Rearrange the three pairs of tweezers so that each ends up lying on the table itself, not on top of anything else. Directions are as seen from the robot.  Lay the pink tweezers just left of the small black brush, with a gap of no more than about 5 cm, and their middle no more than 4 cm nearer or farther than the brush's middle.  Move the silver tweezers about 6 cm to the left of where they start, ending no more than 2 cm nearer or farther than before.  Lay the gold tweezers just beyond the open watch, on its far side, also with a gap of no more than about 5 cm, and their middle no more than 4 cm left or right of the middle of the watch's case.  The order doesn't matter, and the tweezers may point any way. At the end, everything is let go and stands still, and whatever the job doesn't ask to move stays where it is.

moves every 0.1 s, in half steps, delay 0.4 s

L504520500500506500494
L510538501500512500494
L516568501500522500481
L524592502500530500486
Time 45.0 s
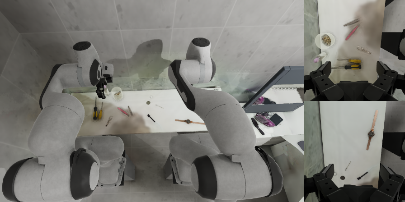C562 R541702377500600499505499400085e546619259 L426704374502600499508498400085e431618257

L526602500500532500489
L528606500500534500484
L526608500500536502486
L526608500500536502488
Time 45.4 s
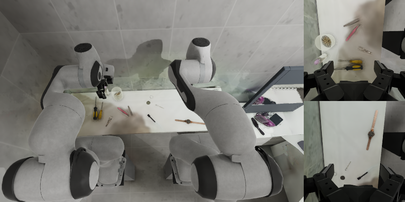C562 R541702377500600499505499400085e546619259 L427707375502600499503499400071e431618258

L520588500498530502500
L520590500498530502486
L520592502500532502486
L522602502500536502489
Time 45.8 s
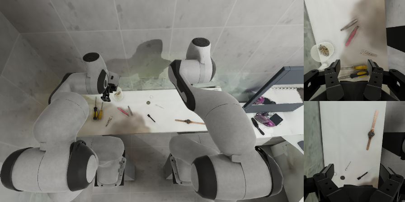C562 R541702377500600499505499400085e546619259 L431721375501600500488500401051e430615263

L518588499498530502500
L518592497498530502500
L518594499498532502500
L520600500500534502500
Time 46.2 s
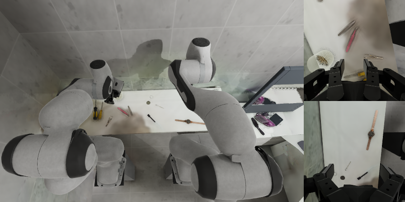C562 R541702377500600499505499400085e546619259 L434733376501600500474500403037e429613271

L516588499498530500500
L516584497498526500500
L512574499498524500500
L512566499498522500500
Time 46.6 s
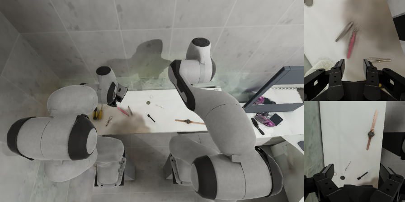C562 R541702377500600499505499400085e546619259 L437744376500600500461501408036e429611282

L510558497498518502500
L508550499498516500500
L506542499500514500500
L506536500500512500500
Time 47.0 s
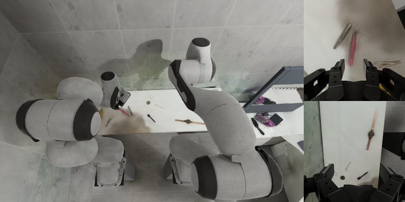C562 R541702377500600499505499400085e546619259 L439754376500600500451500413036e430610293

L506534500500512500500
L506532500500512500500
L506532500498510500500
L504528500498508500500
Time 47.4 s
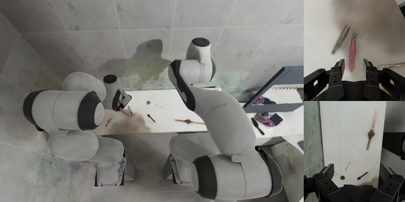C562 R541702377500600499505499400085e546619259 L440760376500600500445500417036e431611302

L504522500498506500500
L502516502
L502512504
L502510504
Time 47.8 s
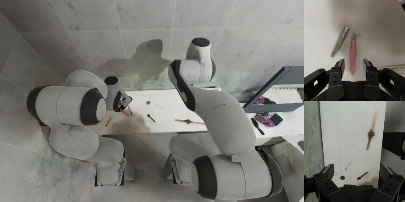C562 R541702377500600499505499400085e546619259 L441763376500600500442500419036e432611306

L502510504
L502510502
L502508502
L502506500
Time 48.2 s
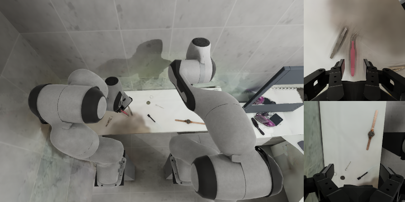C562 R541702377500600499505499400085e546619259 L441764376500600500441500419036e432612307

hold
hold
hold
hold
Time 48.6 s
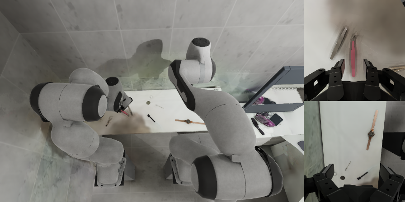C562 R541702377500600499505499400085e546619259 L441766376500600499440500420036e432612309

hold
hold
hold
hold
L500512500
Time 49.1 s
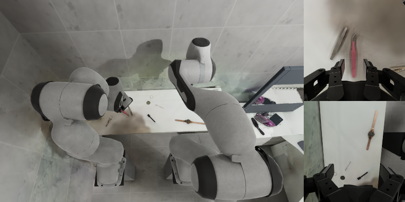C562 R541702377500600499505499400085e546619259 L441766376500600499440499420036e432612310

L500526502
L500540500
L500552498
L500550498
L502544498
L502532502
L504522504
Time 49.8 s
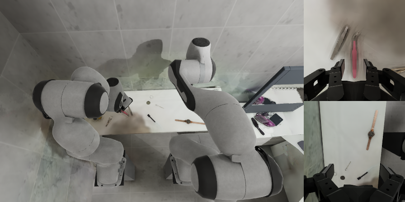C562 R541702377500600499505499400085e546619259 L441768377500600500440501420036e433613313

L506514504
L506510504
L506506502
L506506500
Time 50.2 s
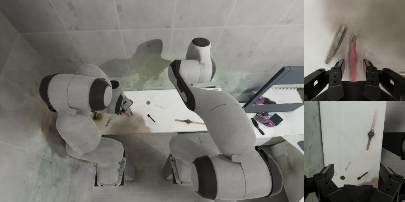C562 R541702377500600499505499400085e546619259 L441774376500600500440500420036e434615319

L506506500
L506506500
L506506500500502500464
L504504500500502500464
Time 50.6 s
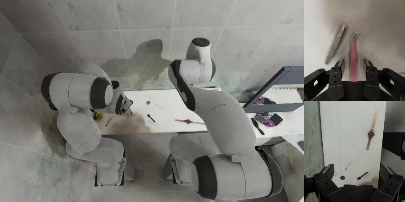C562 R541702377500600499505499400085e546619259 L441774376500600500440500420036e434616321

L502502500500500500467
L500500500500500500477
L498500500500500500487
L498500500500500500490
L498500500500500500490
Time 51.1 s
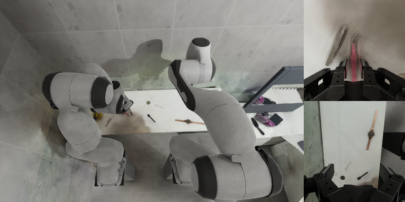C562 R541702377500600499505499400085e546619259 L441775376500600500440500420023e434616322

L498498500500500500490
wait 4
L498490500
L498482500
L498458500
L498436498
L498438496
L497450494
L495466488
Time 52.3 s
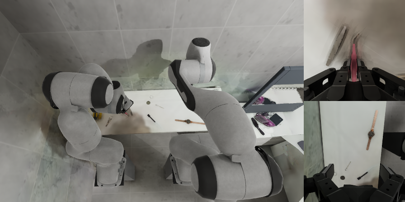C562 R541702377500600499505499400085e546619259 L442775377500600500440500420010e435616322

L493480483
L492488479
L492490479
L493490483
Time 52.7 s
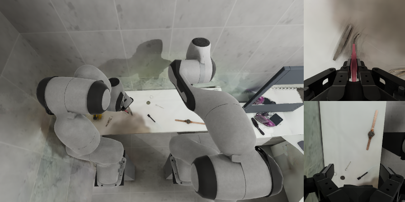C562 R541702377500600499505499400085e546619259 L442769379501600501439501420010e433614315

L495490490
L497492494
L498496498
hold
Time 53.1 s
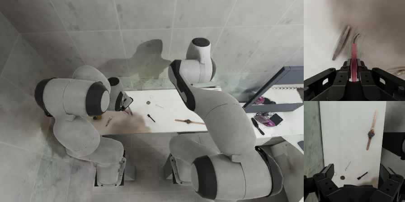C562 R541702377500600499505499400085e546619259 L442768377501600500439500421010e433613313

hold
L502504502
L502504502
L502504502
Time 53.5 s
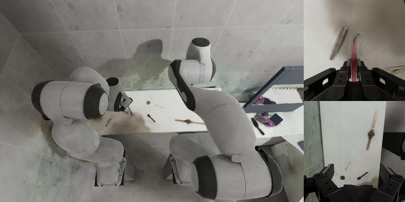C562 R541702377500600499505499400085e546619259 L441767376500600500439500421010e432613311

L502504502
L502504502
L502504502
L502504502
L520500496500512500490
L537498489500524500490
L558496481500540500490
L570494474500552500490
L577492468500558500490
L579490466500560500490
L577490466500562500490
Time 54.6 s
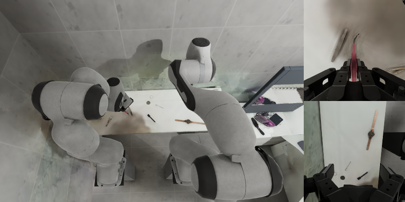C562 R541702377500600499505499400085e546619259 L442767376500600500437500422010e433612310

L575488466500562500490
L573492466502562498490
L573494466502562498490
L571502468502558498490
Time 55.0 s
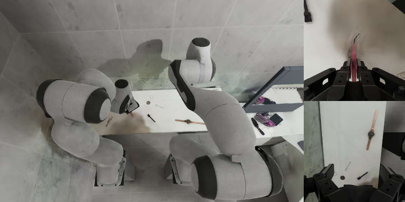C562 R541702377500600499505499400085e546619259 L455767372499600499418499443010e435612310

L565508471502552498490
L554512478500544498490
L539522485500534498490
L529528494502526498490
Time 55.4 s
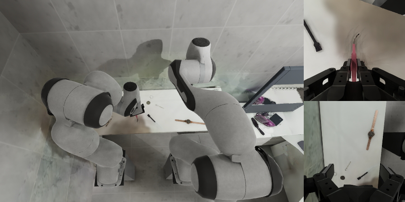C562 R541702377500600499505499400085e546619259 L466767368499600499405499469010e438612309

L524530502502520498490
L522530504502514496490
L522526506502510496490
L521526508502508496490
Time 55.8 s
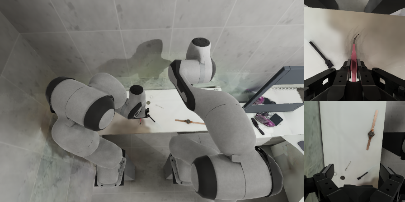C562 R541702377500600499505499400085e546619259 L473768363498600499401498488010e440613309

L519526510502506496490
L517524511502504496490
L515520511
L513516511
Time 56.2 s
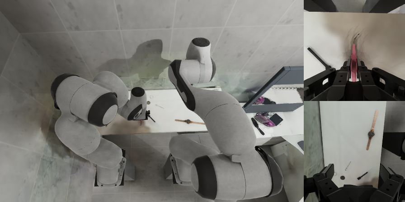C562 R541702377500600499505499400085e546619259 L474771362498600499400498494010e442614313

L513512511
L513508511
L513506511
L513506511
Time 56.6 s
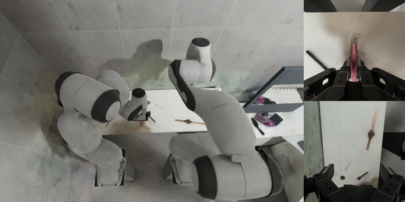C562 R541702377500600499505499400085e546619259 L475774362498600498400498497010e443615316

L513504511504500496518
L511506509502500496518
L508504505502500498518
L504504502500500500509
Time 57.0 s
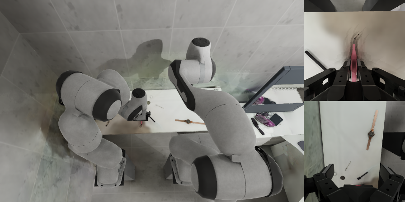C562 R541702377500600499505499400085e546619259 L475774362498600498400498497010e444615317

hold
hold
hold
hold
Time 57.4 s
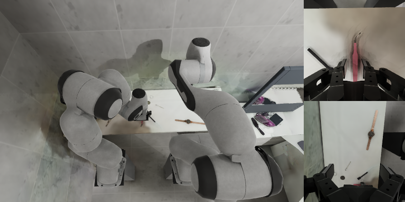C562 R541702377500600499505499400085e546619259 L476775363500600500400500497028e444616318

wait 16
L498478500
L498460500
L477446514500488500500
L456438528500476498500
L449448530500476498500
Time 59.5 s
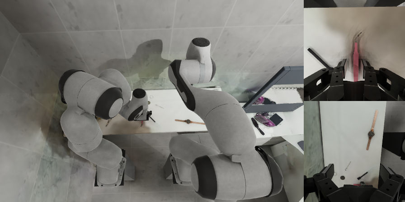C562 R541702377500600499505499400085e546619259 L476775364500600500400500497028e445616319

L431464536500470498506
L427480536500468498506
L427490532500468498500
L446496520498476498500
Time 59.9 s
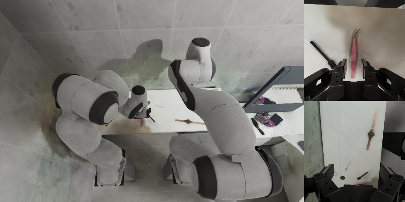C562 R541702377500600499505499400085e546619259 L474770366499600500401499489028e442614313

L456498516498478498500
L465498513498480498500
L467498515498480498500
L469498515498480498500
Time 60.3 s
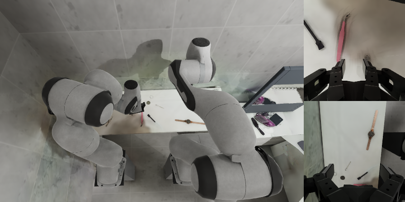C562 R541702377500600499505499400085e546619259 L464766372499600500403499475034e438613310

L475498516498484498500
L479498516498486498500
L481498516498486498500
L481500514498486498500
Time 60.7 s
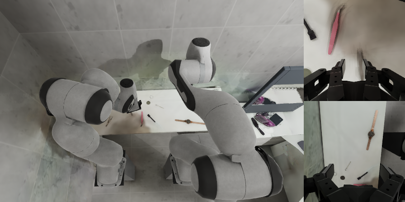C562 R541702377500600499505499400085e546619259 L459766374499600500406499467034e436613310

L481500514498486498500
L485502511498490498500
L489502509498492500500
L493502507
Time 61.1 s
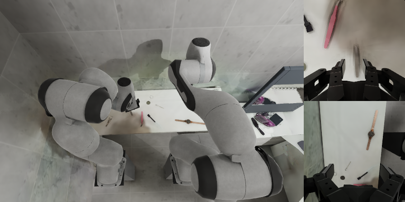C562 R541702377500600499505499400085e546619259 L456766376499600500408499461034e436613311

L496502506
L496504506
L496504506
L496504504
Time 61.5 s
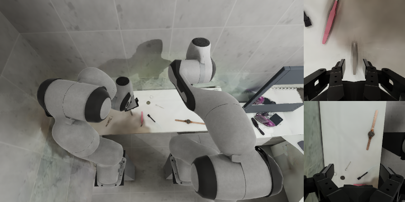C562 R541702377500600499505499400085e546619259 L455765377499600501409500458034e435613311

L498504504
L502504502
L504504500
L504504500
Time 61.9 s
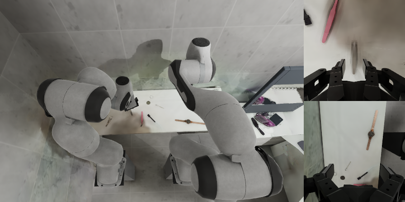C562 R541702377500600499505499400085e546619259 L454765377499600500410499456034e435613311

L504504498
L502502500
hold
hold
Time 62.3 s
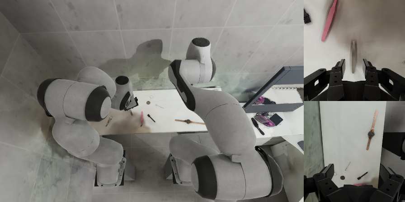C562 R541702377500600499505499400085e546619259 L454766378499600500410499456034e435613311

hold
hold
L498514500500504498500
L498528500
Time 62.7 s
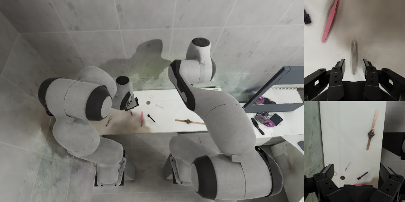C562 R541702377500600499505499400085e546619259 L454766378499600499410499456034e435613312

L500542500
L500550504502504500500
L501546506
L501540508
L501528510
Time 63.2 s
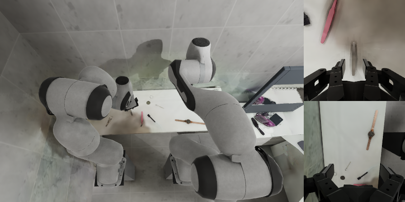C562 R541702377500600499505499400085e546619259 L454767377500600498410499457034e436613313

L501518510
L501510510506502500500
L501506508506502500500
L500504506506502500500
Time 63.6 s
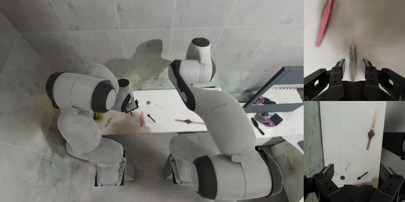C562 R541702377500600499505499400085e546619259 L454773377500600497410499457034e437615319

L500502506506502500500
L500502506506502500500
L498502504
L498502500502500500466
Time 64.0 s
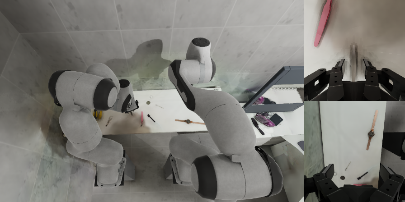C562 R541702377500600499505499400085e546619259 L454775377500600497410499457034e438617322

L498502496500500500466
L500500496500500500469
L500500496500500500479
L500498496500500500490
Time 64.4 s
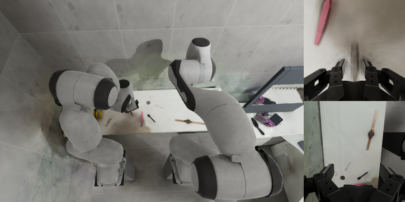C562 R541702377500600499505499400085e546619259 L454775378500600499409500458032e438617323

L500498496500500500491
L500498496500500500491
L500498496500500500491
hold
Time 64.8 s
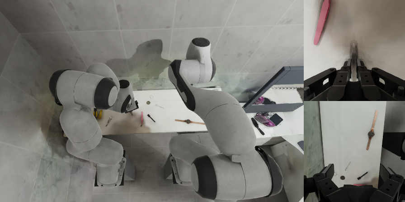C562 R541702377500600499505499400085e546619259 L454775378500600500409500458009e438617323

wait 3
L500490496
L500480498
L500468498
L500456500
L500460500
L500466500
L500476498
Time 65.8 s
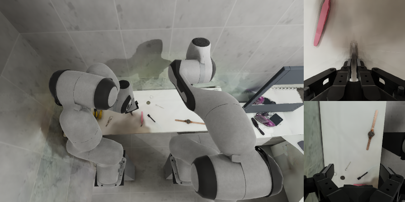C562 R541702377500600499505499400085e546619259 L454775378500600500409500458009e438617323

L500484498
L500488498
L500490498
L502490500
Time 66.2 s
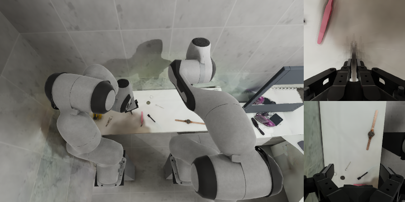C562 R541702377500600499505499400085e546619259 L454771378500600501409500458009e437615319

L502492502
L502496504
L502498504
L502502504
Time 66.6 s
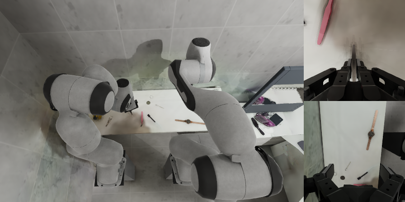C562 R541702377500600499505499400085e546619259 L454770377499600500409500458009e437615317

L502502504
L502502504
L500502504
L498504504
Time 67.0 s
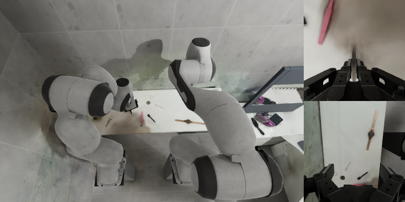C562 R541702377500600499505499400085e546619259 L454769377499600500409499458009e436614316

L498504502
L498504502
L498504502
L480504502
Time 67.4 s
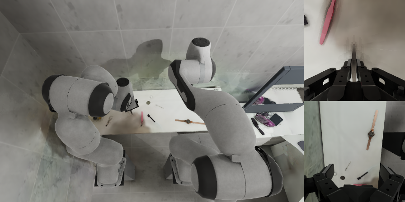C562 R541702377500600499505499400085e546619259 L454769378500600500409500458009e436614315

L462504501
L442504501
L434506499
L434506497
L449506492
L463512491
L473516490
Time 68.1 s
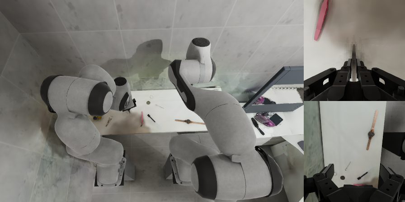C562 R541702377500600499505499400085e546619259 L450769379500600500409500458009e435614316

L477520492
L476522494
L480520496
L486522499
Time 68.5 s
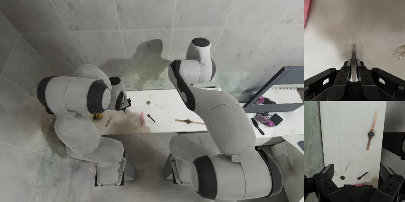C562 R541702377500600499505499400085e546619259 L442770379500600499409499458009e433614316

L490524501
L492522501
L494520501
L494516503
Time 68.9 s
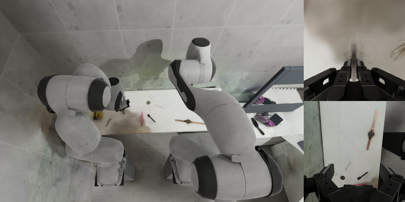C562 R541702377500600499505499400085e546619259 L440772378500600497409499458009e433615318

L494512505
L494508505506500500492
L494506505506500500492
L494506505506498500492
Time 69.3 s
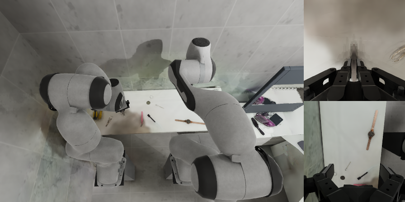C562 R541702377500600499505499400085e546619259 L440774377500600497409499458009e433616321

L494506505506500500520
L496506504504500500520
L498506500502500500519
L500502496502500500510
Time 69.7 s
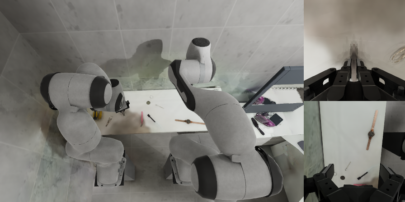C562 R541702377500600499505499400085e546619259 L440774377500600497409499458009e433616321

L502500496
L502498496
L504498496
L504498498
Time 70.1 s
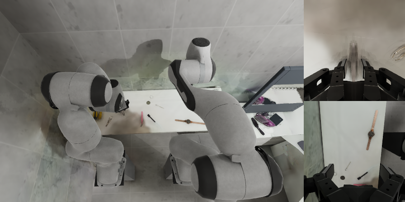C562 R541702377500600499505499400085e546619259 L439775379500600499409500458028e433616323

hold
hold
hold
hold
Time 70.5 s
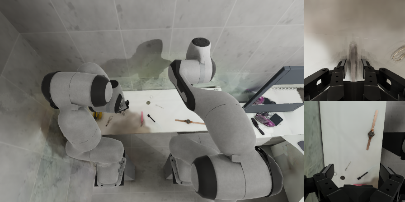C562 R541702377500600499505499400085e546619259 L439775378500600500409500458028e433617323

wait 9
L500480498
L498462498
L485448483494516500500
L471440465490530501500
L458448452486544501500
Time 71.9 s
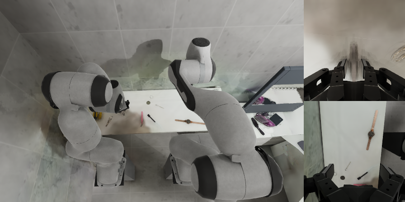C562 R541702377500600499505499400085e546619259 L439775378500600500409500458028e433616322

L446460445484552501500
L439474441484556501500
L435484440482558501500
L435490442482558501500
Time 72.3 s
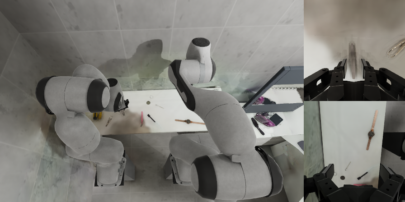C562 R541702377500600499505499400085e546619259 L438770377500600499407499464028e432614315

L437492443482558501500
L440494447482556501500
L446494453484550501500
L451494460486544501500
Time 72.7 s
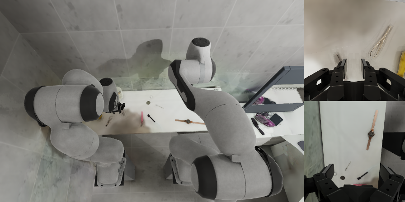C562 R541702377500600499505499400085e546619259 L432766371499600494401498485028e430612307

L462494471490530501500
L466494475490526501500
L468494477490524501500
L468494477490524501500
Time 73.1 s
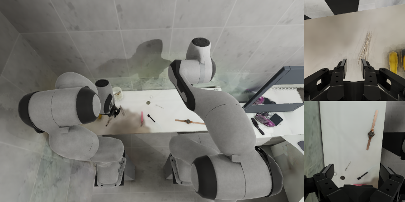C562 R541702377500600499505499400085e546619259 L425766363496599487401498514028e428611303

L468494477492522501500
L468492477492522501500
L466492477492520501500
L469492481492518499500
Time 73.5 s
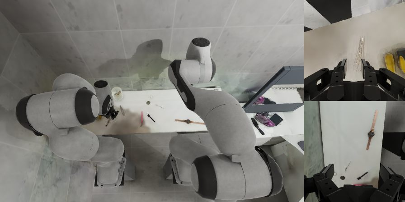C562 R541702377500600499505499400085e546619259 L422766360494599484403498525028e427611302

L473492486492514499500
L477494488494510501500
L479494490494508501500
L481494490494506501500
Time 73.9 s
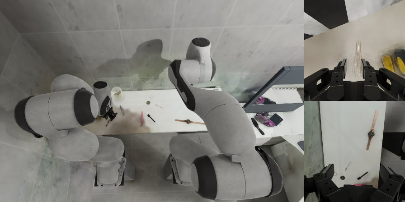C562 R541702377500600499505499400085e546619259 L420766358493598483406499533028e426611301

L481494492494506501500
L482494495
L488496499
L494496503
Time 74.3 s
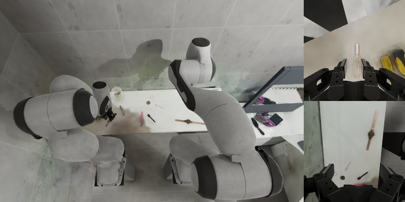C562 R541702377500600499505499400085e546619259 L419766357493598483407500536028e426611300

L500498504
L501500506
L502500504
L502502504
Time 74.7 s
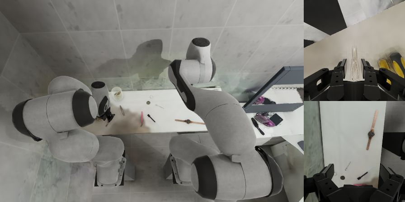C562 R541702377500600499505499400085e546619259 L417766356492598481407500538028e426611299

hold
hold
hold
hold
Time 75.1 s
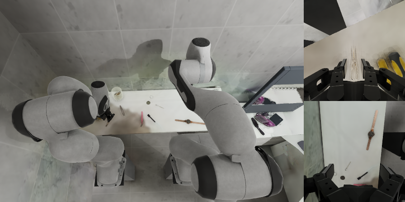C562 R541702377500600499505499400085e546619259 L417765356492598481408500538028e426611298

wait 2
L502518500500496500500
L502532500
L502544502
L504552504502494500500
L501550506502494500500
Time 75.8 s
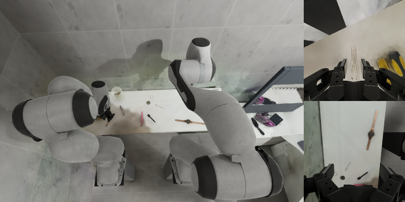C562 R541702377500600499505499400085e546619259 L417765356492598481408500538028e426611299

L501542508
L499532510
L501522510506498500500
L501516510506498500500
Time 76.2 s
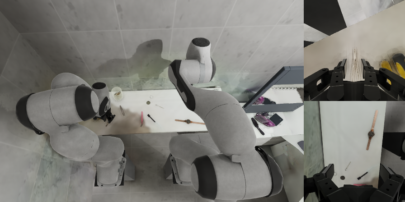C562 R541702377500600499505499400085e546619259 L417769355492597479407501538028e426611305

L501510510506498500500
L501506510506496500500
L501506510506496500500
L501504508506496500500
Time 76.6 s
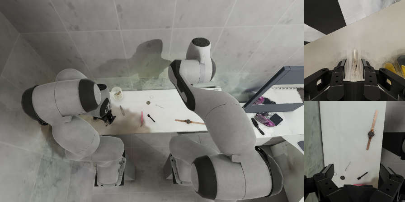C562 R541702377500600499505499400085e546619259 L417774355492597478407501537028e426613312

L501504506
L502504502504498500472
L500502500502500500472
L500502498500500500475
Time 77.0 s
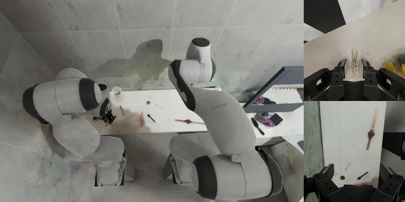C562 R541702377500600499505499400085e546619259 L417774356492597479407501537028e426613313

L500500496500500500485
L500500496500500500493
L500500496500500500493
L500500496500500500493
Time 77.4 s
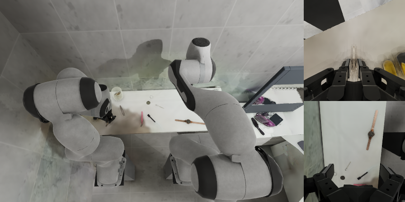C562 R541702377500600499505499400085e546619259 L417775357492598480407500536011e426613314

L502500496
L502500496
L502500496
L502500496
L502490496
L502482496
L502458496
L500436498
L500438500
L500448500
L502462496
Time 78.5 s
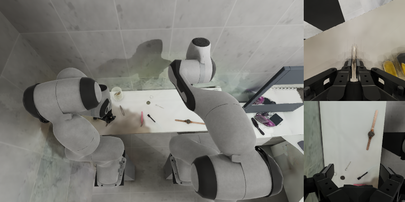C562 R541702377500600499505499400085e546619259 L417775356492598480407499536007e426613313

L505476492
L503482492
L502484494
L502484498
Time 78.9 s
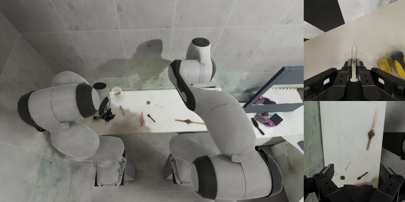C562 R541702377500600499505499400085e546619259 L417769357491598481407498536007e426612306

L502488500
L502492502
hold
hold
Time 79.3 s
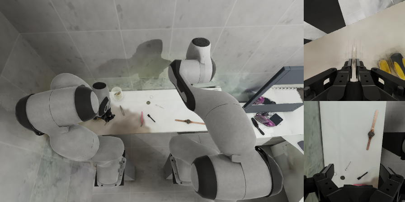C562 R541702377500600499505499400085e546619259 L417768356491598481407499536007e426611303

L502504500
L502504500
L502504500
L502504500
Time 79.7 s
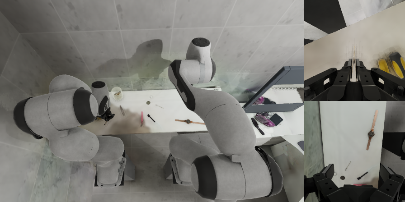C562 R541702377500600499505499400085e546619259 L417766356492598481407499536007e426611300

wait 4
R516498499 L518494503500504500493
R534498499 L534486505500508500493
R560496497 L560478507500514500493
R581494497 L578470508500518500493
R583492495 L577466510502518500493
R587490493 L581470513502520500493
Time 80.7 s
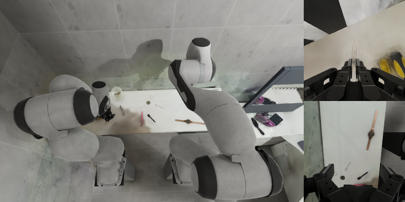C562 R541702377500600499505499400085e546619259 L418766356492598481407500537007e426611300

R589488493 L583474515502520500493
R595486494 L587480515502520502493
R575486496 L567484514502514502493
R577486496 L569488516502514502493
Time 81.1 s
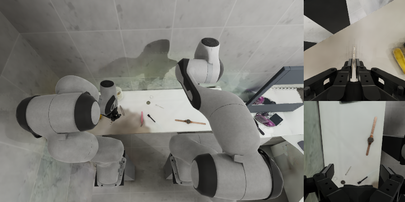C562 R551702377499600499504499400085e546619259 L429764357491598481411501546007e428611298

R579488496 L573490516500516502493
R591488497 L585492519500518502493
R574490498 L571496518500514504493
R578492498 L575500518498514504493
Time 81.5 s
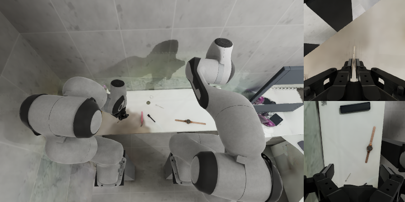C562 R563701376499600500504500400085e546619258 L442763358489598483417501556007e431610297

R582492499 L579502519498514504493
R594490500 L589502519498516502493
R578492500 L573502518498512502493
R578492500 L575502518498512504493
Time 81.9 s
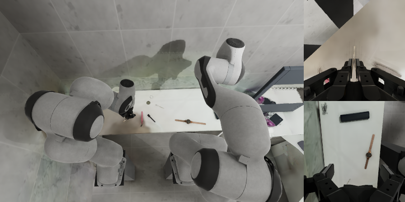C562 R573699376499600501504501400085e546619259 L453761359488598485424500564007e433611298

R576492502 L579502521498514504493
R582492501 L591502522498516504493
R570494502 L575502520498512502493
R566494501 L577504520500512502493
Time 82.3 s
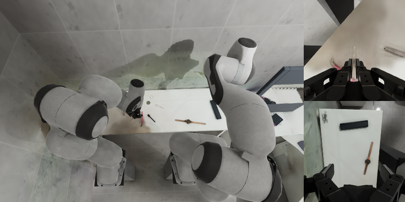C562 R584699375499600501504501400085e547618261 L465761360486598486430500572007e436611301

R564494501 L579504521500514504493
R568494502 L588504523500516504493
R556494503 L572504522500512504493
R552496502 L574504524500514504493
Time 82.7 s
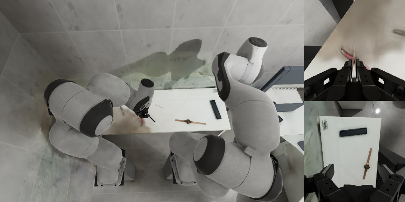C562 R593698375499600501504501400085e547617264 L476761361485598488438500578007e440612305

R550496502 L576504528500516506493
R550496502 L586504531501520506493
R544496502 L570504530501516506493
R538496501 L572506530501516506493
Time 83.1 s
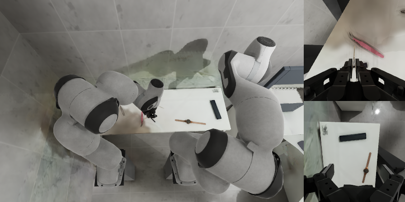C562 R600697374499600501504501400085e548615267 L489761361485598488445501584007e444613309

R534498503 L576506532501516506493
R534498503 L585504535504518504493
R530498502 L570504532504514504493e541524534
R526498502 L574504532504516504493
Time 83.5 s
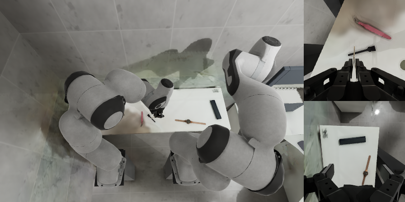C562 R605697374499600501504501400085e549615269 L500761362484598489454502589007e449616313

R520498502 L575506534503518506493
R518498501 L583504539503522506493
R514498501 L565506541503518506493
R510500501 L569506544504518504493
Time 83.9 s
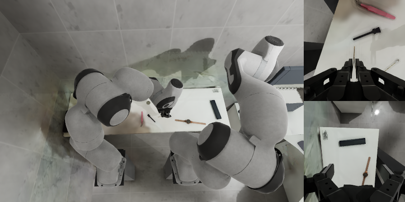C562 R607697374499600500504500400085e550614270 L512761363483598491462502593007e454618317

R504500500 L572506546504520504493
L585506545504524504493
L569504542504520504493
L575510540504520504493
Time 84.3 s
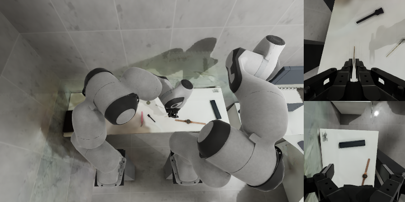C562 R609697375500600500505500400085e550614272 L524761363482598492471502596007e459621320

L577514542504522504493e542552550
L581516543506522504493e544556554
L579528545504520504493
L568538546504516504493
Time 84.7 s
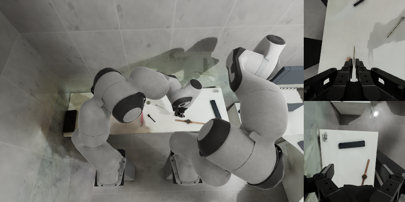C562 R609697375500600499505499400085e550614273 L534761364482598494479502598007e464625323

L554542547504512504493
L536534545504508504493
L523532542504506504493
L515528539506504502493
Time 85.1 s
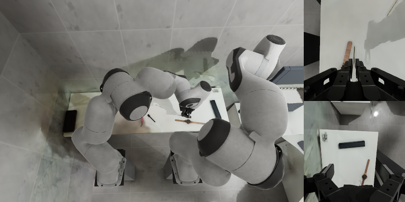C562 R609697375500600499505499400085e550614273 L546762365481598497491501600007e470630327

L509526537506504502493e507532533
L507524537506504502493e505530533
L507522537506502502493
L503520536506498500493
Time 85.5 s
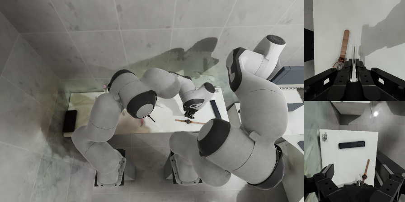C562 R609697375500600499505499400085e550614272 L552768366480598496495503600007e475637332

L501520538506496500493
L501516536506496500493
L501514536508496501493
L503510536508496501493
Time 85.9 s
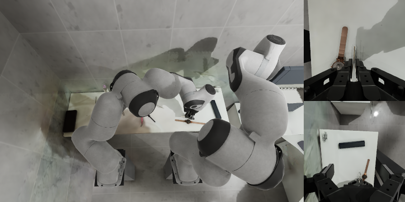C562 R609696375500600499505499400085e550614272 L553772366479598497498503600007e476640334

L503506536508496499493e494516526
L503504536508496499493e492514523
L503502536508496499493
L501502536506496499493
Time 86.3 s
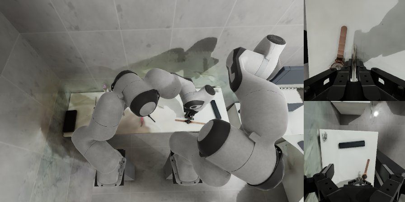C562 R609696375500600499505499400085e550614272 L553774366479598496499503600007e477641335

L502502530504496500521
L500504520502496500521
L501502508502498500520
L500502500500500502511
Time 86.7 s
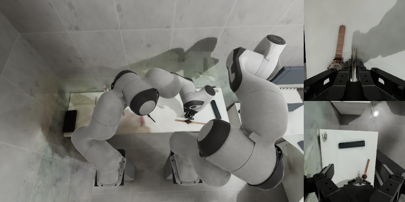C562 R609696375500600499505499400085e550614272 L553774367479598498499502600007e476642336

L500498494
L498498496
hold
hold
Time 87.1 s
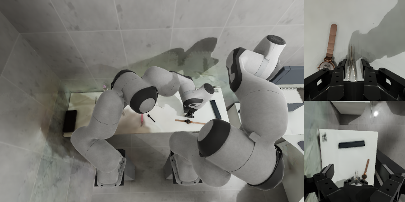C562 R609697374500600499505499400085e550614272 L553775371480598499496500600027e476643338

hold
hold
hold
hold
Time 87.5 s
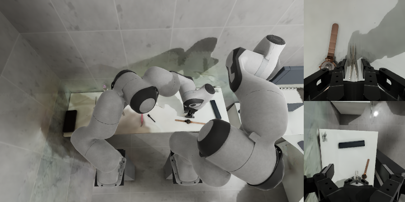C562 R609697374500600499505499400085e550614272 L554775371479598499497500600028e476643338

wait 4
L500482500
L500466500
L498434500502500500517
L498404498500500500517
L495372492500500498534
L493352489498500498525
L467358487496502498537e431422458
L441374485494502498528e421420455
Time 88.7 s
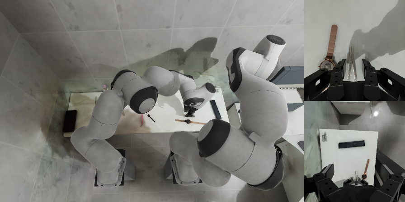C562 R609697374500600499505499400085e550614272 L554772372478598500496499600036e475642337

L441420483494502498518
L449460482494502500509
L464490477494502500500
L478502474494502500500
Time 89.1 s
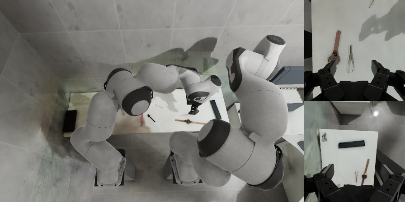C562 R609697374500600499505499400085e550614272 L555755372478598502496497600067e471635333

L486504475494502498500
L488500479494502498500
L491498485
L495494494
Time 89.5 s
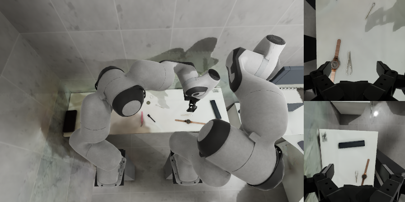C562 R609697374500600499505499400085e550614272 L549744373478598502496497600085e464628330

L498496500
hold
L504502502
L504504500
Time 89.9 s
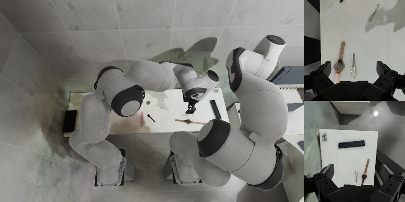C562 R609697374500600499505499400085e550614272 L547745370477597499496500600085e464628329

L504504500
L504502500
hold
hold
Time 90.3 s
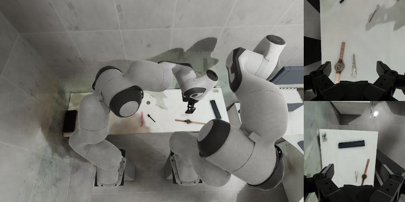C562 R609697374500600499505499400085e550614272 L547744370479598499497500600085e463627328

hold
hold
hold
hold
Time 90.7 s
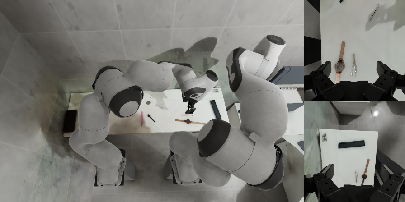C562 R609697374500600499505499400085e550614272 L547745370479598500497500600085e463627328

hold
hold
hold
hold
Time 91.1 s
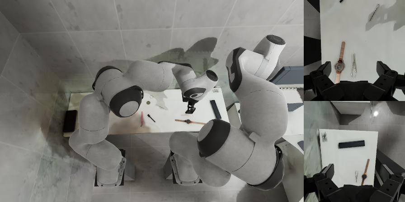C562 R609697374500600499505499400085e550614272 L547745370479598500497500600085e463627328

hold
hold
hold
hold
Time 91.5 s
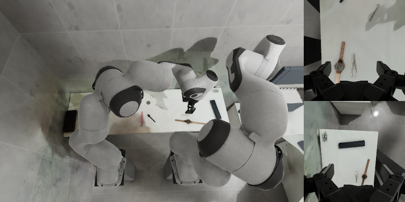C562 R609697375500600499505499400085e550614272 L547745370479598500497500600085e463627328

hold
hold
hold
hold
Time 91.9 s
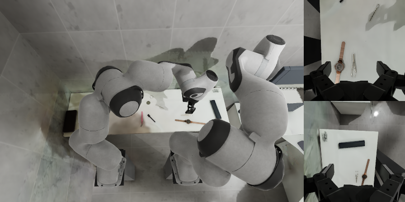C562 R609697375500600499505499400085e550614272 L547745370479598500497500600085e463627328

done
